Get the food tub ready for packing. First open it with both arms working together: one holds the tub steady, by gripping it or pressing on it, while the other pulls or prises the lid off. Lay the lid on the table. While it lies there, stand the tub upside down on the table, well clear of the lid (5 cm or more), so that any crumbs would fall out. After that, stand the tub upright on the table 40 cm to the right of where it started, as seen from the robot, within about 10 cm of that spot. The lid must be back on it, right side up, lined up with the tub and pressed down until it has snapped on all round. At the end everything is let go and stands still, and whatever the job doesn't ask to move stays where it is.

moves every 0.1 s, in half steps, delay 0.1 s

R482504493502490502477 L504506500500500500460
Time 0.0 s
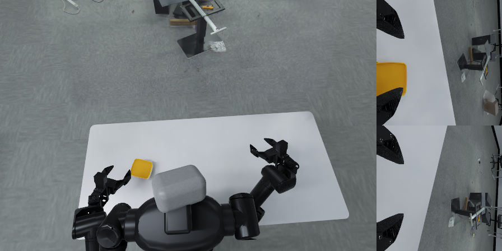C567 R596761336467558574592501540091e562753232 L403761299519560578597500476090e414719169

R461508486502482502477 L508512500500500500460
R420522466502480504481e483498439 L518528497498500500460e477470487
R381528454502478504492e461496412 L524540497496500500460e467462488
R365536445500478504500 L534550492490502499472
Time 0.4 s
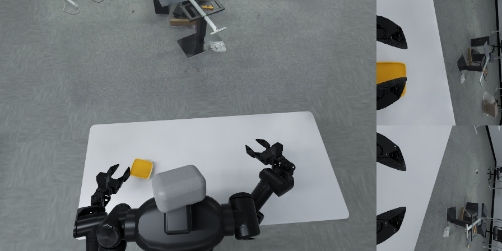C567 R578765329455555570585502553070e558751221 L406766299518561577597501476041e411717169

R363534447502478504500 L534548494490502501482
R361534447502478504500e494460384 L534544496490502501492e462492510
R361538443498476502500 L536544498490502501500e455494512
R359538443498476502500 L536544494488502503500
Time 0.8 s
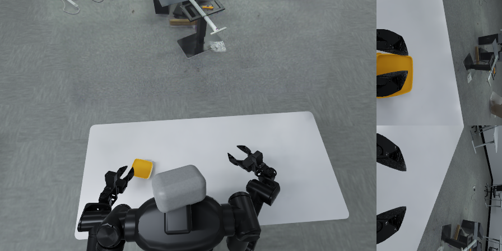C567 R554770321445553565577502564070e553746204 L411774299518565574597501476029e407716170

R359534449500476504500e500456426 L538542496490502501500
R357536447500476506500 L538536502492502500500
R357536447502476506500 L538540500490502501500e475520525
R357536449500478506500e516470463 L540536500490502501500e475522527
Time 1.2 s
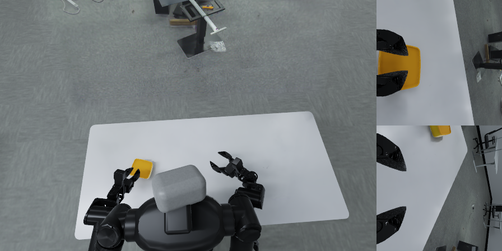C567 R523777311434550556565501576070e553739192 L418783298517572568597500476029e402720175

R359538451500478506500e537476476 L542534498490502503500
R355538452500474504500 L546528500492502502500
R355540454500476504500 L550522501492502500500
R356534459502476506500e525512523 L552518501492502500500
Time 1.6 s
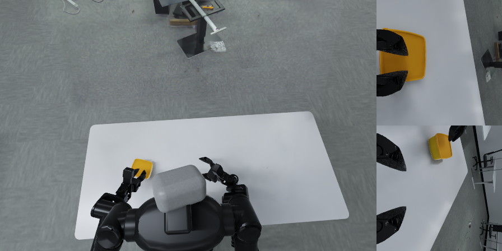C567 R499784304426548547554501584070e556737190 L425789297515576563597501476029e401725180

R356536461502476506500e532522536 L554514503492500500500
R358540465502474504500 L546516504492500500500
R356538467502476504500 L536514506492502498500e504534536
R357540479504478504500e492544571 L520514503e491518524
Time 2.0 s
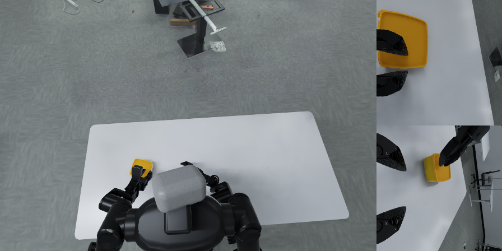C567 R467793297417545534538501592070e557743200 L434793297515581557597499476029e403733186

R355542484504476506500e491546587 L504510504
R383542490504476504500 L502508500
R406534499502482504500 L500504498
R440524507502492500500e495522562
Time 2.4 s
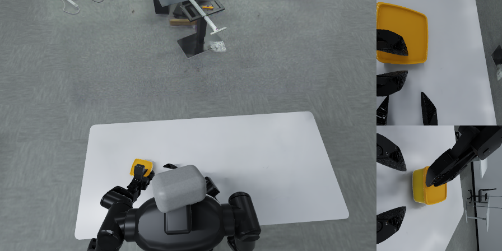C567 R446801295412542523526500597070e554749211 L435794297515581557597499475029e402734188

R462514508e513514551 Le484498507
R484508501 Le484498507
R494504498 L496502498
hold
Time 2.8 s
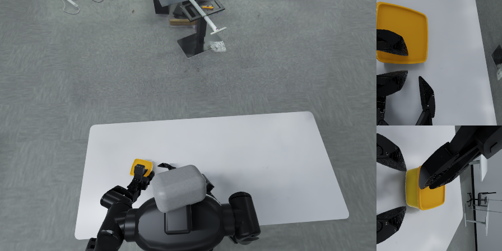C567 R441802296412542523525500597070e554752218 L434794297515581557597500475029e400733188

hold
hold
hold
hold
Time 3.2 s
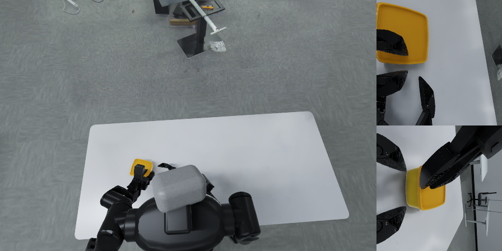C567 R442802296412543523525500597070e554752218 L435794297515581557597499475029e400733188

hold
hold
R496500500 L500504500
R492502500 L500508500
R490502503e515504527 L500510498
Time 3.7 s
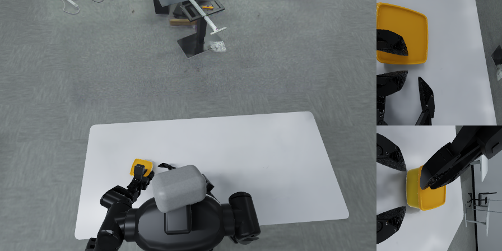C567 R441803296412542523525500597070e555752220 L434795297515581557597500475029e400733188

R490502503e522504533 L502510498498498502500
R494502502 L502508498
R490502501 L504506502e484494505
R490502501 L502506502e478490505
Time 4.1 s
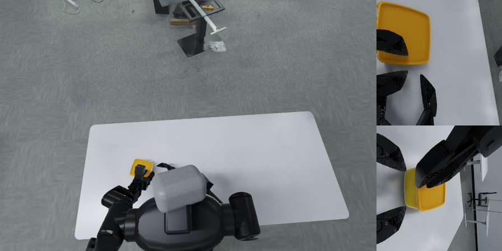C567 R440803297412543523525500597070e557753223 L434796297514581557597500477029e400733189

R488502501500498502500e511502527 L500508498
R490502503e516502531 L502508498
R494504504 L504506498
R490500501 L504506498
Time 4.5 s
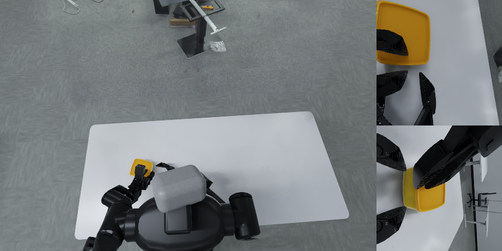C567 R438804297412542522524500597070e558753227 L434797297513581557597500477029e397732189

R490500501 L502506500
R488498503e507502522 L500508500
R488500503e509502528 L502508500
R492502500 L504506498
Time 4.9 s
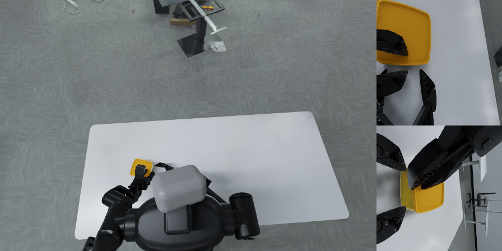C567 R436804297412542522524500597070e558753229 L434799297513581557597500477029e396732189

R496502498 L504508498e486492501
L502510498e484492503
Re509500516 L500512496
L500500500500500500500
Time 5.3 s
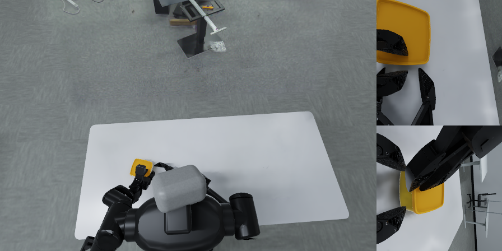C567 R435804297412542522524500597070e559753231 L434799298514580558597500476029e395731190

hold
hold
hold
L500500500500500500471
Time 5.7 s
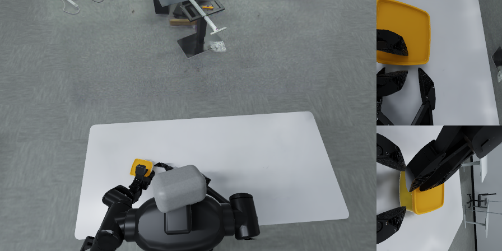C567 R435804297412542522524500597070e559753232 L434799298514580558597500476029e395731190

L500500500500500500471
L502500500500500500480
L502502500500500500493
L502502500500500500493
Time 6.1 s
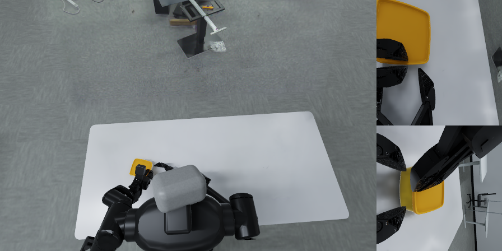C567 R435804297412542522524500597070e559753232 L434799298513580558597501477008e395731190

L502500500500500500493
hold
R488502505
R476504509498502500500
R474502507
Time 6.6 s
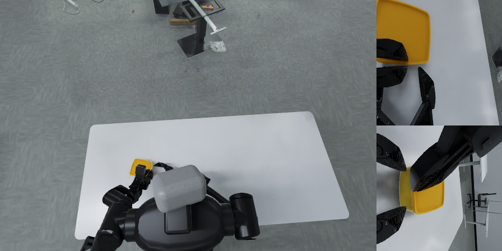C567 R433805298412542522525500597070e558754233 L434799298513580558597501477008e395731190

R480498505
R488496503e503500522 L504496498498500494493
R492494502e509500524 L504490498497502488493
R494494502 L508484498497502484493e490492499
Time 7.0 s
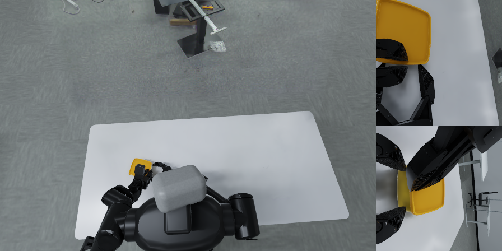C567 R432805298412543522525501597071e557754235 L433798298515581557597499477008e395731190

R496494502 L508480498497500482493
R496496502 L506478500495502480493
R496492502 L502476500495502478493
R494492502e509498520 L498480502497500482493
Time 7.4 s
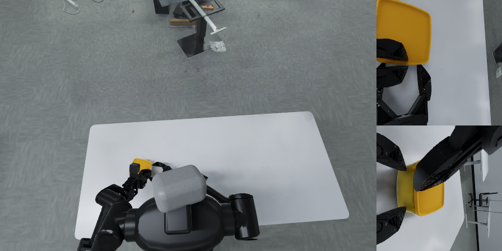C567 R432806298412543522525501597071e558754237 L433794298525580555596486477008e394731190

R494492502e511498521 L494484502497500486493
R496494502 L494488502498500492493
R498496502 L494486504
L496480504502500504493e488494503
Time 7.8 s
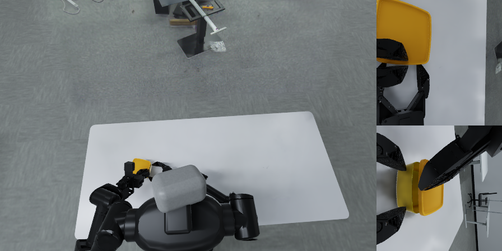C567 R431805299412542522525500597071e559754239 L432792298530580553595480477008e393730190

R498498500 L498474504505500510493e488494503
R498500500 L500478504507502516493
Re509498520 L502484504507500518493
R500504500e509498518 L506492502505500510494
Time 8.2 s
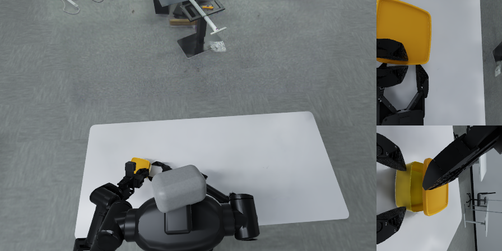C567 R430804299412541523525501597070e559753239 L431789298522581555597489477008e392730191

R502508498 L506492504e492498504
R502508498 L500496504e490496505
R504508498
R502504498
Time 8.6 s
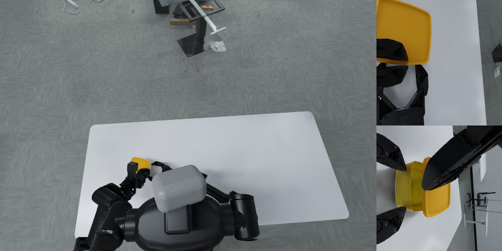C567 R430804299412542522525500597070e559753241 L432788298522580556597490477008e392730191

R502504498 L496498502
hold
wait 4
L499500516500506502494
L500500530500512504494
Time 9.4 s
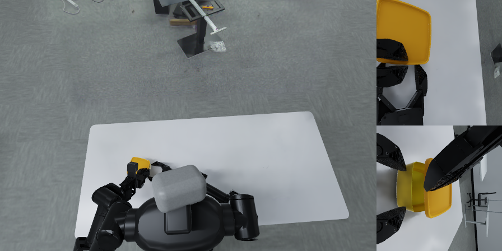C567 R430805299412542522525501597070e559753241 L432788300522580555596491474008e390732197

L500500572502514504494
L499502604502516502494e455530627
L496502624504514504494e449518641
L492506621504514506493
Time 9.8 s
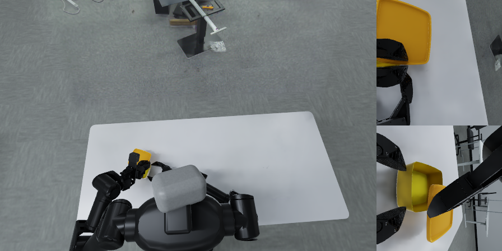C567 R430805299412542522525501597070e559753241 L431789319526580554593494465008e383735216

L500518614502514504494
L498530610502514504494
L502558568500514504494
L502582530500514504494
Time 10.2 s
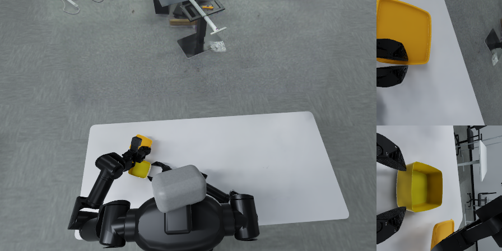C567 R430805299412542522525501597070e559753241 L431797338529579554590497456007e379735233

L506586500496510502494
L502572492
L502544496
L504528496
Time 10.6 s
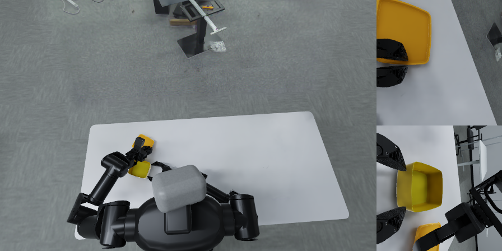C567 R430805299412542522525501597070e559753241 L430809338529580552588498453007e379734235

L504518498
L504514498
L504508500500500498518
L504504500500500498518
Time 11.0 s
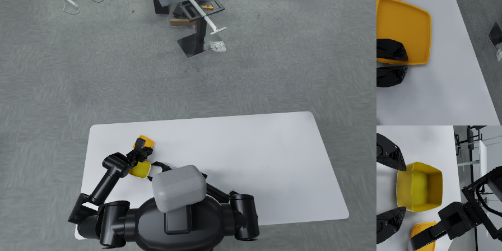C567 R430805299412542522525501597070e559753241 L431811338530580552588498453009e379735235

L502504498500500500514
L502504498500500500506
L502502498
hold
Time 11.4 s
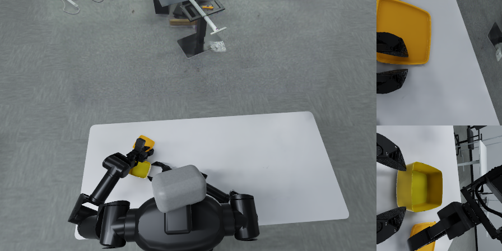C567 R430805299412542522525501597070e560753241 L431811337530580552588497453023e378733234

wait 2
R500502500 L500484498500502500500
R502502498 L500468498500506498500
R502502498500502500500 L482426493506520494500
R502502496 L461396486510532491500
R500502494 L420408472512536493477
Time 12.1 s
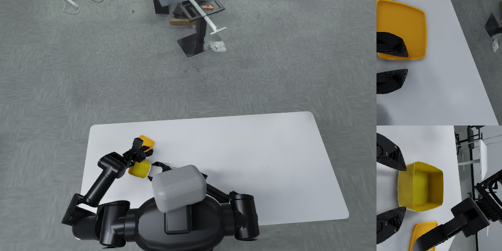C567 R431805298412542523526501597070e560753241 L428795335544575549579493438020e369721231

R502502496500502500500 L404434457512538493477
R502502496e508498506 L385472442508536496484
R502502494e510498507 L381492438508536496500e482440453
R502500496502502500500 L378512434506534496500e502488458
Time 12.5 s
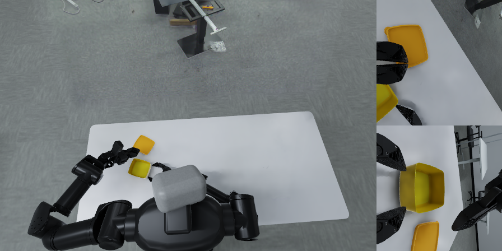C567 R431806298413542524527500596070e561753240 L408788323562568538556495418000e360706224

R500500498 L382518436508532494500
R500500494 L411546439508532492500
L437574437508532492500
L483578451507532490500
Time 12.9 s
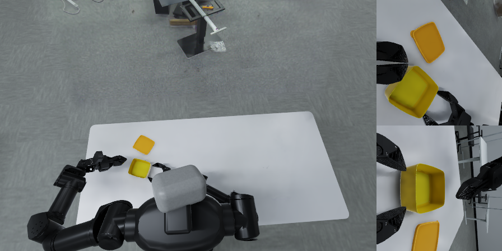C567 R431806297413542525528500596070e561753241 L393796311573563526535497407000e363711224

Re505498512 L517568471509532487500
Re507498514 L528538493508522492500
L522520505504508496500
L508504506
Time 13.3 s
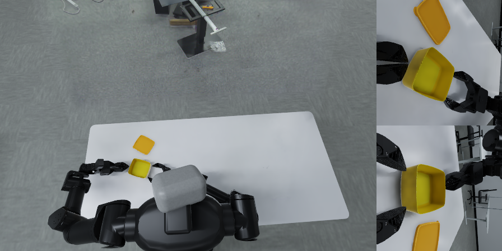C567 R431806297413542525528500596070e562753242 L397806306580558515519499402000e370724230

L502502502
L498498504
L500498504
L500498504
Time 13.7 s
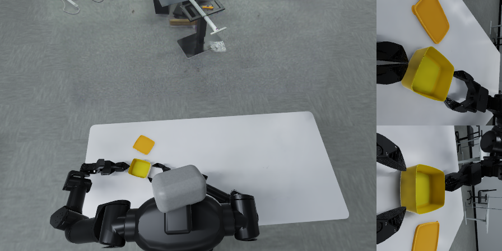C567 R431806297413542525528500596070e562753242 L397806306580557515519499402000e370725230

hold
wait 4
R494502502 L512498499
R486504505 L522500497
R478498507 L526498491
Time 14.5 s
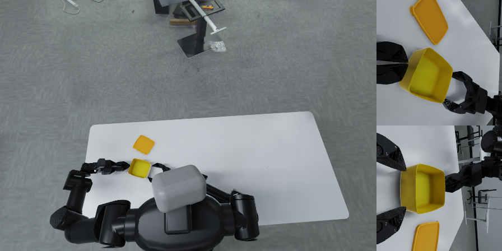C567 R430806298413542525528500596071e561753243 L400806307580558516520500402000e370724229

R474490507 L525496489
R480480505 L521488489
R482468501 L521484485498506498500
R488448503508500504500 L525472485498506496500
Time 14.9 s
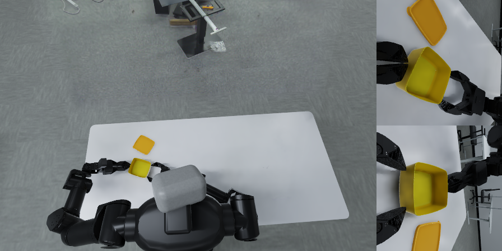C567 R430807298414545525528500596072e560753243 L400804307579559517521500402000e368721227

R494432502516500503500 L529460486500506496500
R502424502528500501500 L537454486498508496500
R506422500536500498500e532492502 L543450486498508496500
R512424499544500498500 L549452487498508498500
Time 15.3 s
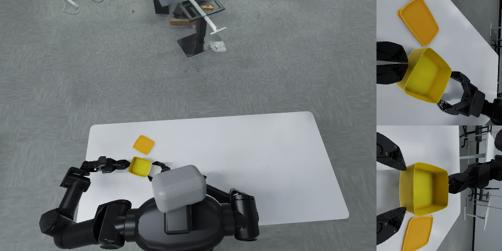C567 R434796300417543536529478593072e566751243 L405793309579559517520501402000e364713225

R516426497550498497500 L553454485498510498500
R518436495550496499500 L555460485498510496500e492478492
R516442495550494501500 L556468489498508496500e496488494
R518454495552492501500 L556474489498508494500
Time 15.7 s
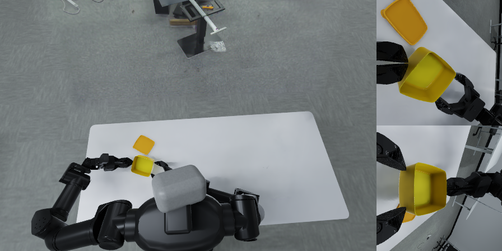C567 R441788301418530549527444579072e574748244 L411786310579560515518501402000e361708225

R518460495552490501500 L556476489500510494500
R522474497552488499500 L559484489500510494500
R522482499552486497500e524486509 L560492491498510496500
R524490497552484495500e521486513 L559496489498508496500
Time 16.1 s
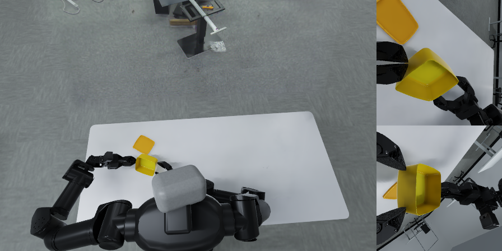C567 R447784301414513550519418554072e581745247 L418785311579560513515501401000e361708226

R526492501550484495500 L561494489500508494500
R528494503550482493500 L561494487498510494500
R526494505550480491500 L561494489498510494500
R528494505549478487500 L561494489500510494500
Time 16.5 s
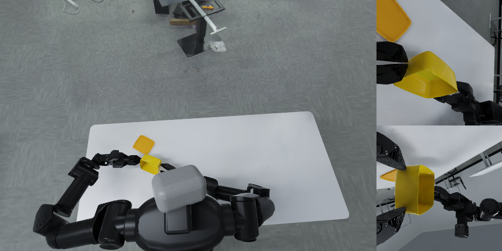C567 R453783300409502540509403523072e586741252 L426785312579560510512501401000e362710228

R528496509549478485500 L561494489498508494500
R528494509547478486500 L562492491498508494500
R530494508547478484500 L562492491500508492500
R531494510547478480500 L561492489500508492500
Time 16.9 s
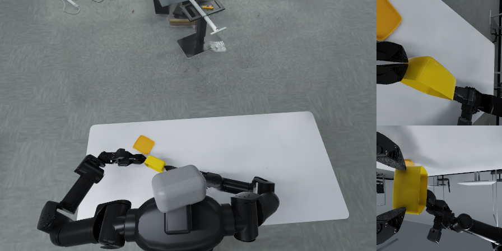C567 R459783300404501526497400494072e591735257 L432785313580560509510501401000e363713229

R531494512547480476500 L559494489498508494500
R529492513545482474500e529468515 L560492491498510494500
R529492511543482474500e529466511 L560492491498510494500
R529488517543484474500 L558492491500508494500
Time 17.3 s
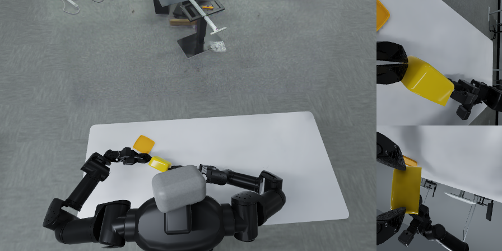C567 R467785299402517512480412458072e598727261 L441785314580560506507501400000e366718232

R531486518545486472500 L558494489500508494500
R529486517544488470500 L558494489498508494500
R529488513542490470500 L558494489498508494500
R527492515540492470500 L556500489498508496500
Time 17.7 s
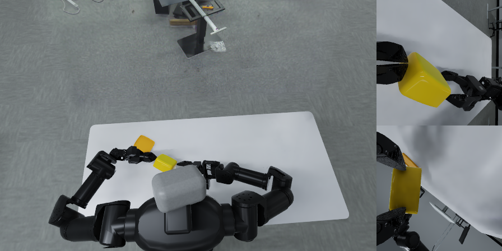C567 R475786301408537511466435432072e604719263 L449785316580559505505501400000e369723234

R527500513540494470500 L556508489498508496500
R527506513543496472500 L558516489498508494500e533542510
R527512511543498472500 L558524489496508494500e535544512
R525520511543500474500 L556532489496508494500
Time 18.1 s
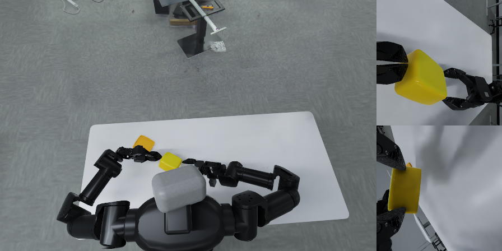C567 R483791302418553522456468416072e607715261 L456789317580560503502501400000e374729237

R522524509543500476500 L554536489498508494500
R520532505537500478500 L551546485496508494500
R516538503533502482500 L549550485496508496500
R508536502525502489500 L541548486496506496500
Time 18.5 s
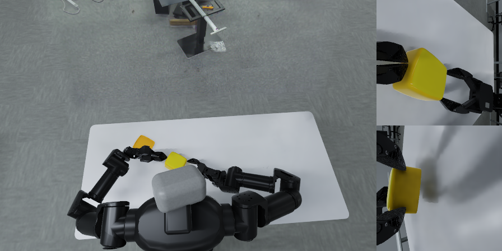C567 R489800304429559537453498412072e607716259 L462799318580559500500501400000e380735240

R500534500518502495500 L535542484496506494500
R492520502510500499500 L525532485498504496500
R486510503 L519522485
R494504500e497510488 L510510491498504496500
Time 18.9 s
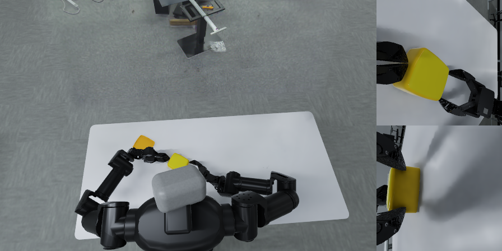C567 R491806304431559541452505412072e606718258 L464805318580559500499501400000e383737242

R502502494e503504482 L502508494498504496500
R513500487 L490506499
R521500487 L480502505
R518502493 L484500509
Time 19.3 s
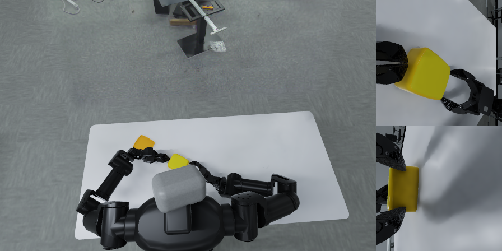C567 R494807302430558541452505412070e607718256 L462806318581558498497500400000e384738243

R504500494 L492500506
hold
hold
hold
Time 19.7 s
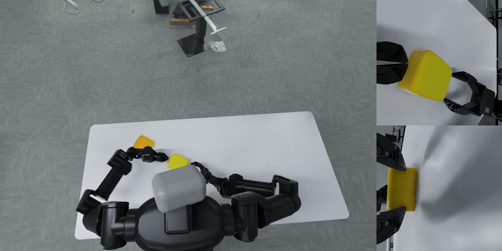C567 R494806301430558542452504412070e607718255 L462806319582558498497500400000e384738244

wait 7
R490500505500504502500 L512500495500504500500
R482500509498508502500 L524500491500508500500
R475494511496504502500 L529498486
R475488515 L527496485
R483478515 L517490487
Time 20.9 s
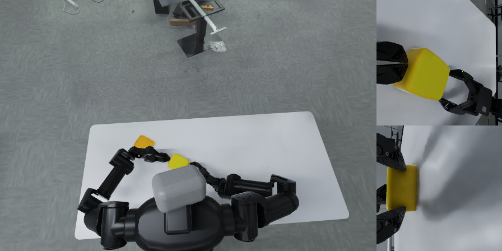C567 R491807302431559542450502414071e606719256 L465805318581559497495501400000e384738244

R483468511 L515484483
R487452511496500508500 L517468483
R489440511491500513500 L521458483
R495430514483500519500 L527448485
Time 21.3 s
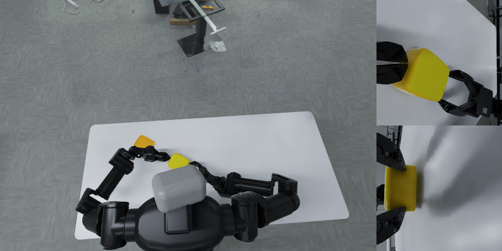C567 R492803302430560539449497414071e608716256 L466800319581559497496501400000e383737244

R499426512475500525500 L531444484498504496500
R505428516472502532500 L533446486498504496500
R507432518468502534500 L535448486498506496500
R511442519468504536500 L539454486500506496500
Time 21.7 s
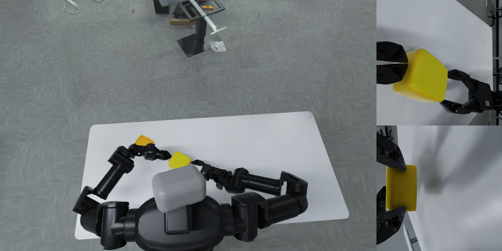C567 R494792301420554525452466419071e612709255 L469791319580559497496500400000e381735244

R511448521468508538500 L537460488500506496500
R513460519468510538500 L539470486498506496500
R515468517468510538500 L541476484498506496500
R517480515468514538500 L541486482498506496500
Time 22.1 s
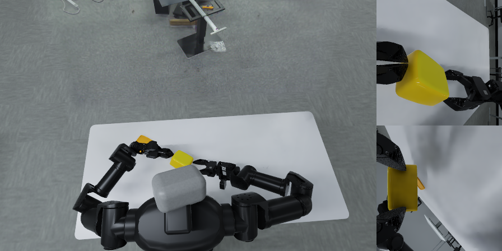C567 R498785302408534518462431438071e613707254 L474785320581559497496501400000e382736246

R515486517468516538500 L541494482498506496500e520516503
R515492515466518538500 L541498482498506496500e522518503
R515492513466520538500 L543494482498506496500
R515492511466522538500 L541494482498506496500
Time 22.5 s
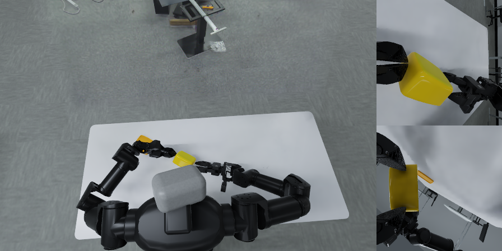C567 R503784304404517523475412460071e613709252 L477785321580559497496501400000e385738247

R515494509464524536500 L543496482498506496500
R512496507462524532500 L541498482498506496500
R512494505462524532500 L541496482498506496500
R512494505460526530500e497516476 L541496482496506496500
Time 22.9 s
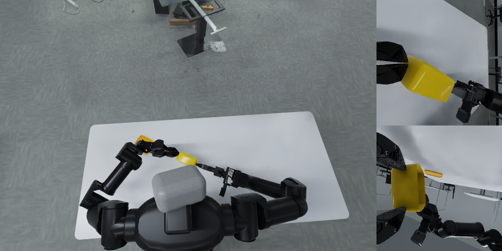C567 R507783306408503538492401489072e612713250 L482784322580559497495501400000e387739249

R512494505460526530500e499512474 L541496482498506496500
R514492507457528528500 L541496482498506496500
R512492507457526524500 L541498482498506496500
R512490505457524522500 L543496482498506496500
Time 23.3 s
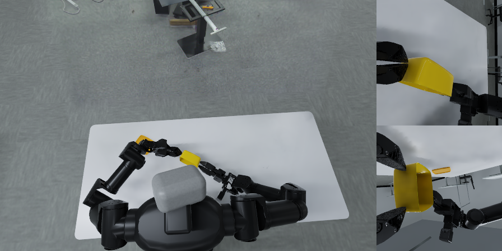C567 R513784307418503558514404525072e612713246 L487784322581559496495501400000e390740252

R512490505455522522500 L541498482498506496500
R510488505455520522500 L541498482498508496500
R510488507455520520500 L541498482496506496500
R512486505453518518500 L541496482496506496500
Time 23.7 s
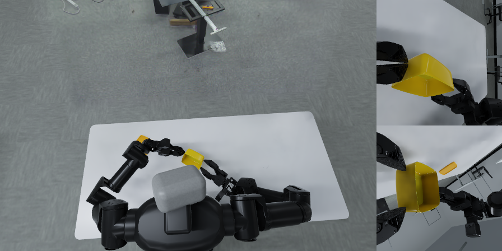C567 R517785307428516567532421553072e615708244 L492784323581559496494501400000e393742254

R510484505453514518500 L539498482498506498500
R508490506455512520500 L539506482498506498500
R510498507455510520500 L539512482498506496500
R511506509455508520500 L539520482498506496500
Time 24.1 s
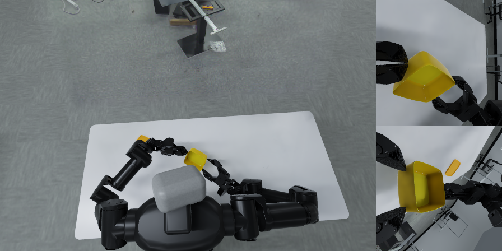C567 R522788307431532565545450573072e617702244 L496786323581559495493501400000e397743256

R511508511457506520500 L539526484498506498500
R513518513459504522500 L539534484498506498500
R515524515459504522500 L539540484498506496500
R511534515463504522500 L535548482498504498500
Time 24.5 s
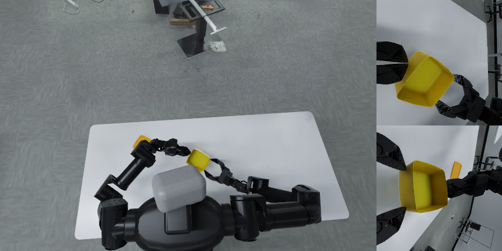C567 R525794306428542555552479583072e617702244 L500792324581558494492501400000e400744257

R507536516469502522500 L531552482
R503536514479502519500 L527550481496506498500
R501530514487502515500e484542493 L525548481496506498500
R495520514494502508500e487534491 L519538479
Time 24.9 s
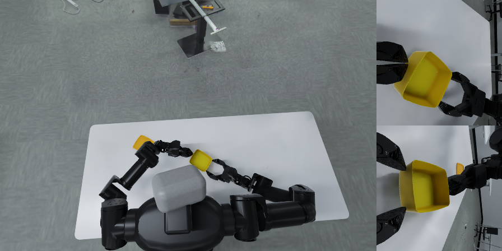C567 R528804306424544547553502585072e615707244 L503802324581559494492501400000e404746257

R493510516 L517526479
R501502510 L505514486
R508500504504502504500 L497508490
R518498497 L490504497
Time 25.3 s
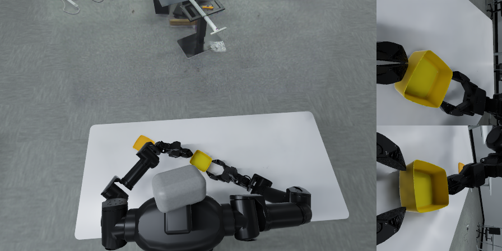C567 R529806306423543548554503584071e614710243 L503805324581558492490500400000e405746258

R522498493 L480504507
R516500495 L482504509
R506502498 L490504507
L498502500
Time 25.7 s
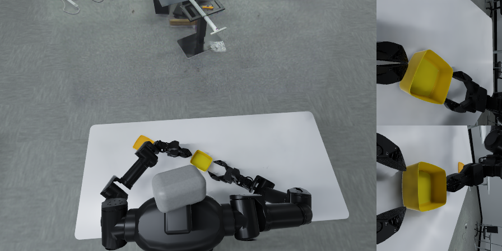C567 R531806305423543548554502584070e614710242 L501806325581558492490500401000e404746258

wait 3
L488488505498492502500
L479474511498484504500
L439454525498474506500
L408442535496466508500
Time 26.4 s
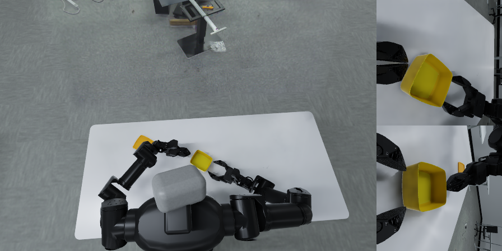C567 R531806305423542548554502584070e614710242 L493799328579561501504497400000e399744254

L382450542497462510528
L378462538497464510528
L372480537495462512523
L372486537495462512509
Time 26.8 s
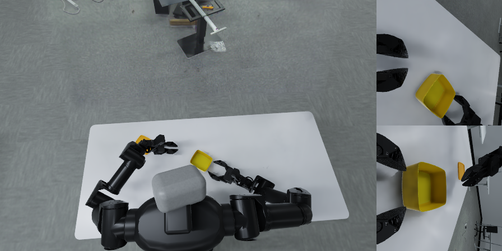C567 R531806305423542548554502584070e614710242 L471793335573566518528495404025e390741248

L372494533495464510500
L370498533497462510500
L368504533495462512500e486496469
L367506531495462510500
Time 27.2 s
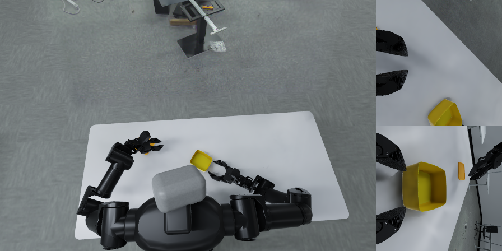C567 R531806305423542548554502584070e614710242 L445793342560573532552494415027e385739243

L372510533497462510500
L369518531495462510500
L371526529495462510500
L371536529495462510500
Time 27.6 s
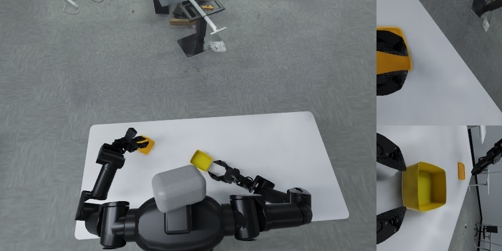C567 R531806305423542548554502584070e614710242 L419795349545578544573497432027e384739240

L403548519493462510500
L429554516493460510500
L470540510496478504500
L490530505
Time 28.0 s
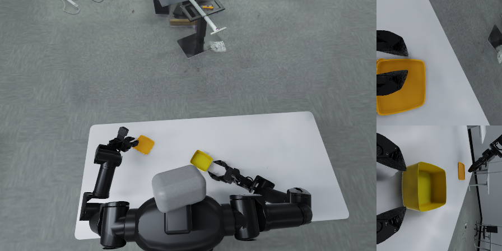C567 R531806305423542548554502584070e614710242 L404805352529582549587499451027e387741241

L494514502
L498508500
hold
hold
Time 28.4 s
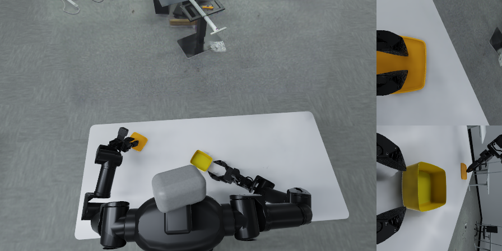C567 R531806305423542548554502584070e614710242 L404807352528582550587499452027e388742241

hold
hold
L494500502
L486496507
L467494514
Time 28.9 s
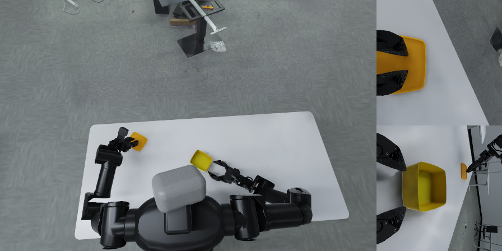C567 R531806305423542548554502584070e614710242 L403807353528582550587499452027e388741242

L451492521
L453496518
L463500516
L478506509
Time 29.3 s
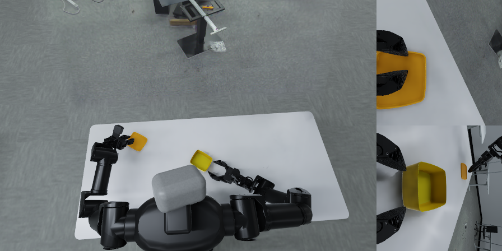C567 R531806305423542548554502584070e614710242 L394806357528582550588499452027e386739245

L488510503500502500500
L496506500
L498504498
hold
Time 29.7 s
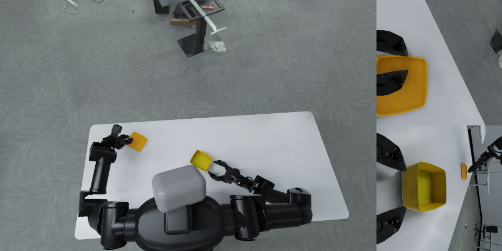C567 R531806305423542548554502584070e614710242 L393807357529582550587499451027e385738246

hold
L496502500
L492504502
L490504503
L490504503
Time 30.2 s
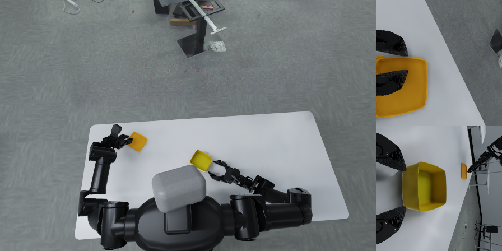C567 R531806305423542548554502584070e614710242 L392808358529582550587499451027e385738246

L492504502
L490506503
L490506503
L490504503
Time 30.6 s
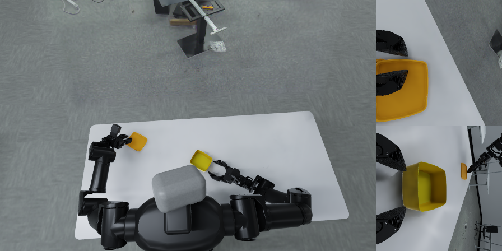C567 R531806305423542548554502584070e614710242 L391809358529582550587499451027e385738247

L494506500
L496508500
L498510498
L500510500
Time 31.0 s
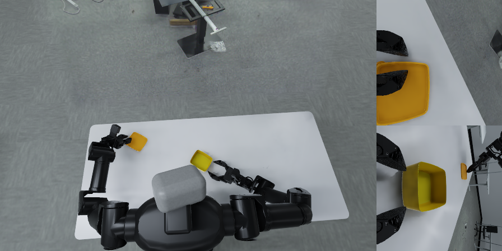C567 R531806305423542548554502584070e614710242 L390810358529582550587499451027e385738247

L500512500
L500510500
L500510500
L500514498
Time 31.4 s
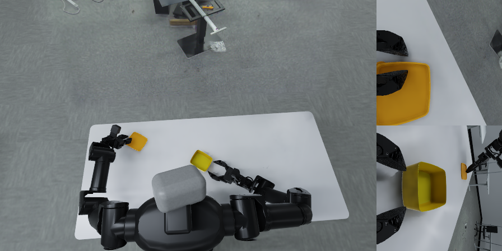C567 R531806305423542548554502584070e614710242 L390811359529582550587500451027e385738248

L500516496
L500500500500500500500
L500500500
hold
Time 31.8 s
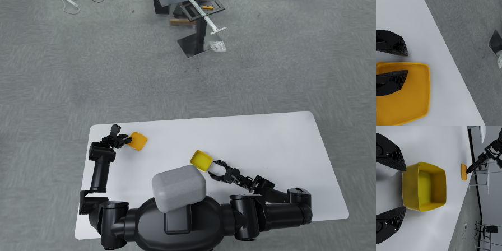C567 R531806305423542548554502584070e614710242 L390811360529581551587500450027e386738248

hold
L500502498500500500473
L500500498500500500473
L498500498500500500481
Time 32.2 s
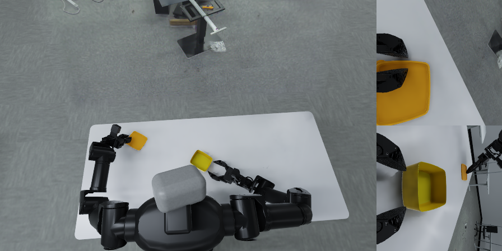C567 R531806305423542548554502584070e614710242 L390811360529581551587500450008e386738248

L498502498500500500493
L498502498500500500493
L498500498500500500493
L500488498
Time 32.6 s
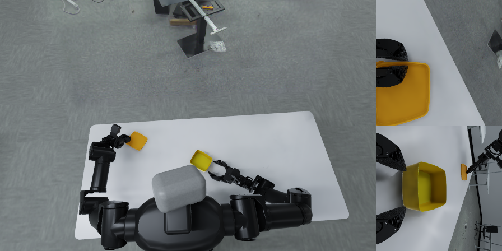C567 R531806305423542548554502584070e614710242 L390811360529581551587500450008e385738247

L502474498
R498498500 L520440497
L536414494
R498500500 L573408488500502496493
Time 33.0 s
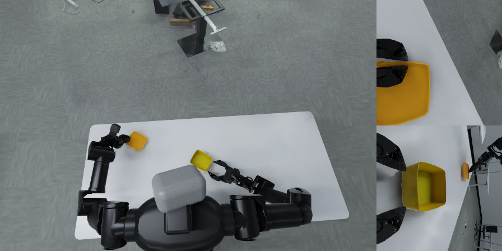C567 R531806305423542548554502584070e614710242 L395800357529582549587499451008e385738247

R498502500 L599418481498504492493
R498500502 L625436477499504490493
R496498502 L631452475500504492493
R496498502 L643470470499506490493
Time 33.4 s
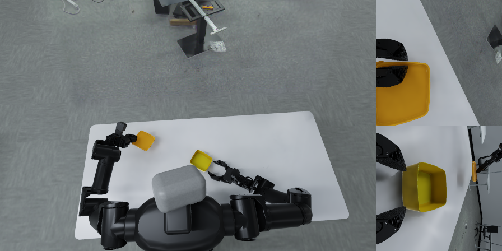C567 R531806305423542548554502584070e614710242 L418790351533582547587493450008e390741247

R496498502502500500500 L641476471499504490493
R496498502 L641484469498504492493
R496498502 L641488471498504492493
R496498502 L643492469497504490493
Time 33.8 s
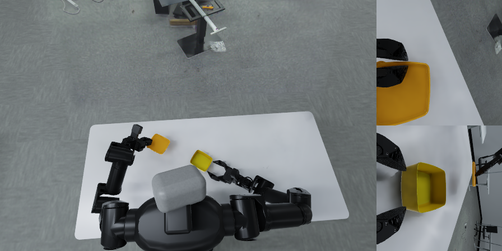C567 R530806305423542549554502584070e614710242 L445788344540580545584487448008e398746249

R496498500 L630496463494502492493e500492530
R496498500 L636496461494500494493e526504531
L660496452494502492493e559520521
R496500500 L669502445493504488493e584530506
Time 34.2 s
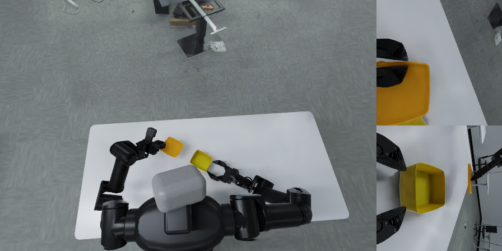C567 R530806306423542549554502584070e614710242 L469789337542580542584482449008e406748250

R496500500502500498500 L657506448495504488493
R496498502 L632514451495502490493
L618516452493504490493
L592518459493504490494e514504493
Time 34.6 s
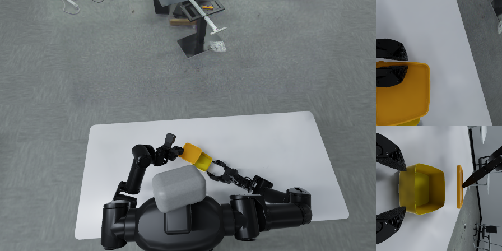C567 R529806306424542549554501584070e614710242 L491791329547579539582476448007e417752249

L572518464496502492494e492500496
L537520476
L527510483
L514504493e488498505
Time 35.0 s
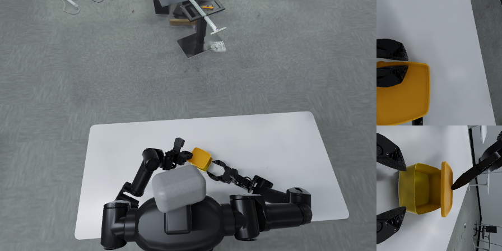C567 R529806306424542549554501584070e614710243 L501794324550578537581472448007e419753248

L508500496e486496507
hold
L500496504
L502496504
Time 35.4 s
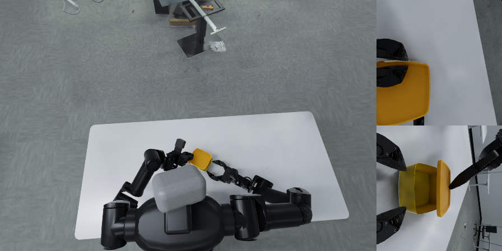C567 R529806306424542549554501584070e614710243 L502795323550578536581472448007e418753248

L502496504
hold
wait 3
L500508496
L502518492502498502494
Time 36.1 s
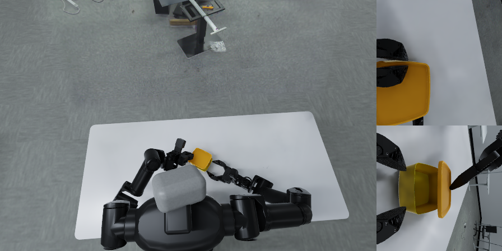C567 R529806306424542549554501584070e614710243 L502795323551578537581472448007e417752248

L501522490
L507516486e470492510
L507510490e469490514
L503512490
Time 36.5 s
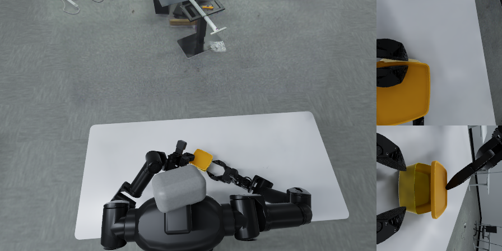C567 R529806306424542549554501584070e614710243 L503798322550578538582473449007e415752248

L509506487
L509504489
L509504489504500508494
L509504489509502514494e506500508
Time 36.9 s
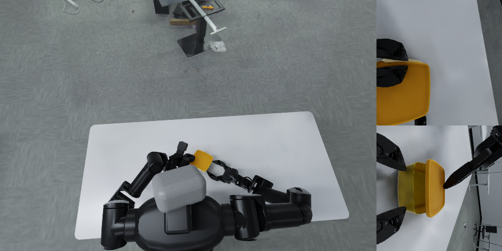C567 R529806306424542549554501584070e614710243 L504798321547579540583477449007e414752249

L509504489511502517494e507498512
L505506490511504519494
L506506492511504519494
L504506492511502519494
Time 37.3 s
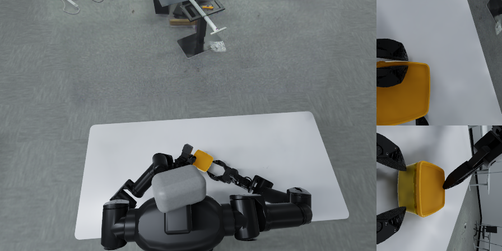C567 R529806306424543549554501584070e614710243 L505799321535581548585495447007e417752250

L500506492509502516494
L498506494507502512494e499496516
L498506494502502508494e493494514
L498508494
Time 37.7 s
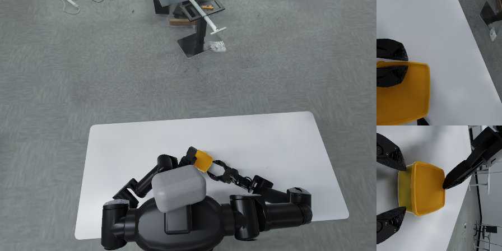C567 R529806306424543549554501584070e614710243 L504798321530580552585503447007e418752252

L498508494
L498508494
L498508494
L498506494
L498506494
L498506494
L498504496498500500514
L498500498500500500512
L498496498500500500521
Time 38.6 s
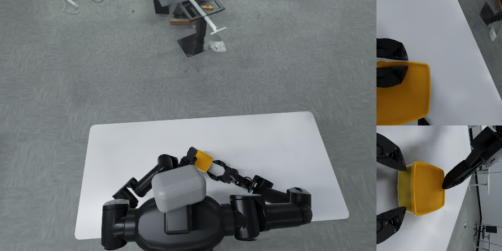C567 R529806306424542549554501584070e614710243 L504799321529581551585503447017e418752252

L500492498500500500515
L508480496498500498540
L514468497498500498540e507496520
L537470488500498498534e521498519
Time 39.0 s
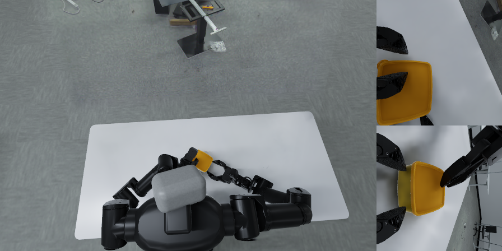C567 R529806306424542549554501584070e614710243 L505796319530582549584502446052e420752253

L555482481500500498517
L566504466498502496507
L559520473
L537528480496502498500
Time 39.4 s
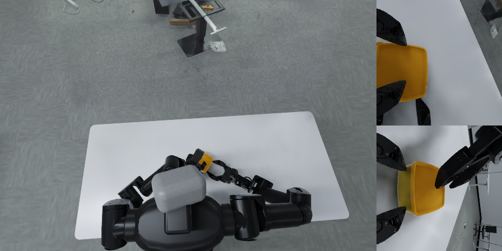C567 R529806306424542549554501584070e614710243 L515797315530581550585502447069e424752254

L519524489e497496514
L502518502e485494517
L496518498
L494516494
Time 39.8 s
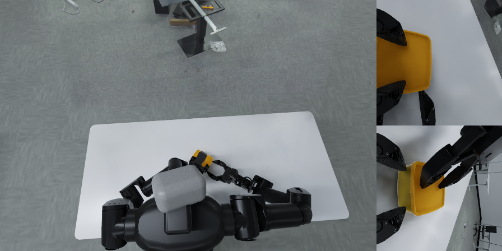C567 R529806306424542549554501584070e614710243 L518800313532582548584499446070e424752255

L489520491
L489520491
L489518491e490498505
L489518491e490498507
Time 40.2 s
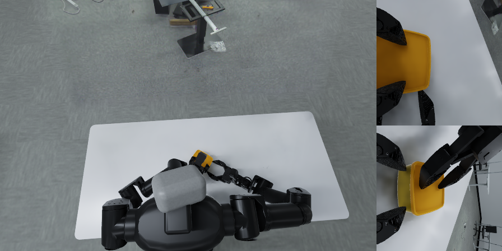C567 R529806306424542549554501584070e614710243 L518801313532581549584499446071e423751255

L489518491
L491518490
L491518490
L491518490
L491516490
R504500498 L494504498
R506500496 L498492504
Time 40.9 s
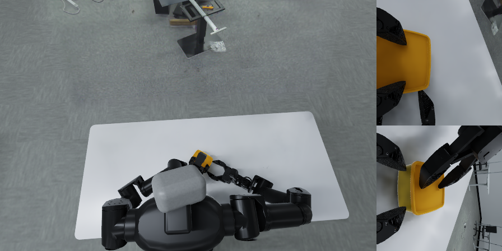C567 R529806306424542549554501584070e614710242 L518801313532581549584499446071e423751256

R515498487 L498478506
R523496481 L496468506
R527496479 L477436513
R525494479 L455416518e471488524
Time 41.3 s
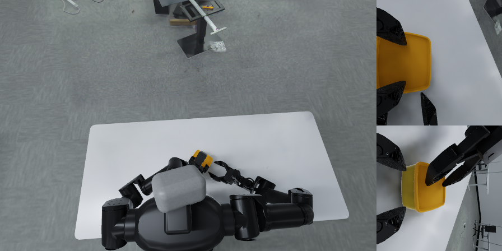C567 R534804303424542549554500584070e615707242 L515793312531583546584499445070e421750258

R525490481 L429418530e447482527
R525488481 L416430532
R521484483 L405442531
R517482483 L403448531
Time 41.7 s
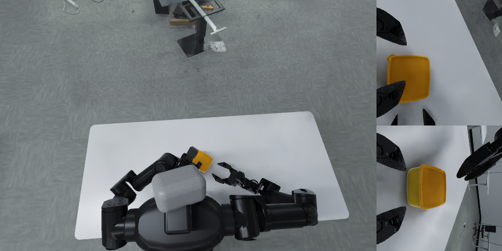C567 R538802301424542549554500584070e616704241 L501782315532583546583499445070e412747261

R513482485 L415460526
R511486487 L431468524e431464512
R507492490 L457478516e445468515
R506496492 L469484514
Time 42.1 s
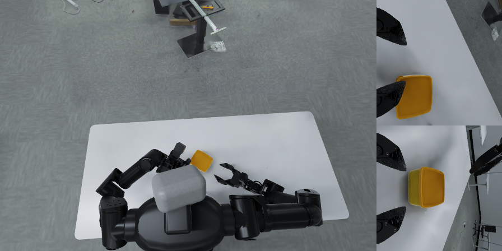C567 R541799299424542549554500584070e618700241 L486776319531582547584500446070e399742262

R502498494 L488492505
R500498496 L496494504
R498500496 L500494504
L500494504
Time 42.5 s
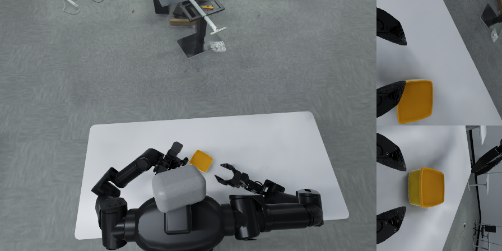C567 R541798299424543549554500584070e618700241 L485776319531582548584500446070e397740262

L500494504
L500494504
L500496504
L500496502
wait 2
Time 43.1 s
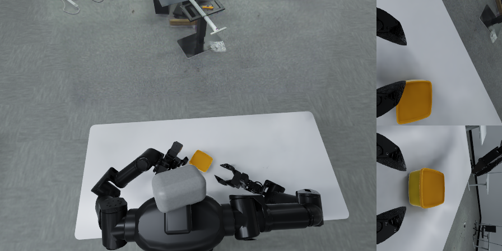C567 R541798298424542549554501584070e618700241 L485776319531582548584500446070e397740262

hold
hold
hold
hold
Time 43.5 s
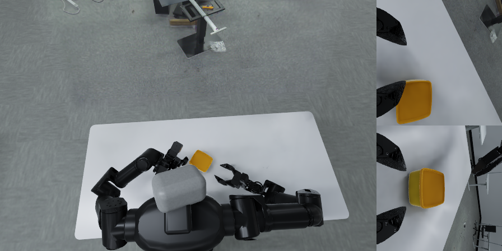C567 R541798298424542549554501584070e618700241 L485776319531582548584500446070e397740262

hold
hold
hold
hold
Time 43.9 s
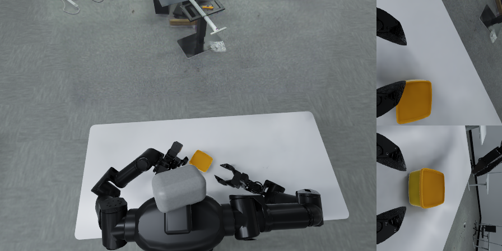C567 R541798298424542549554501584070e618700241 L485775319531582548584500446070e397740262

hold
hold
hold
hold
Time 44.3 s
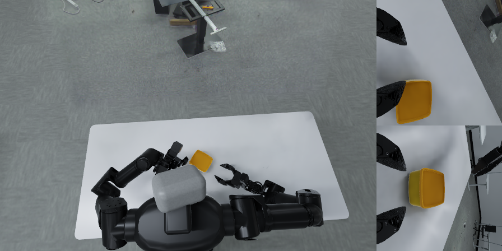C567 R541798298424542549554501584070e618700241 L485775319531582548584500446070e397740262

done
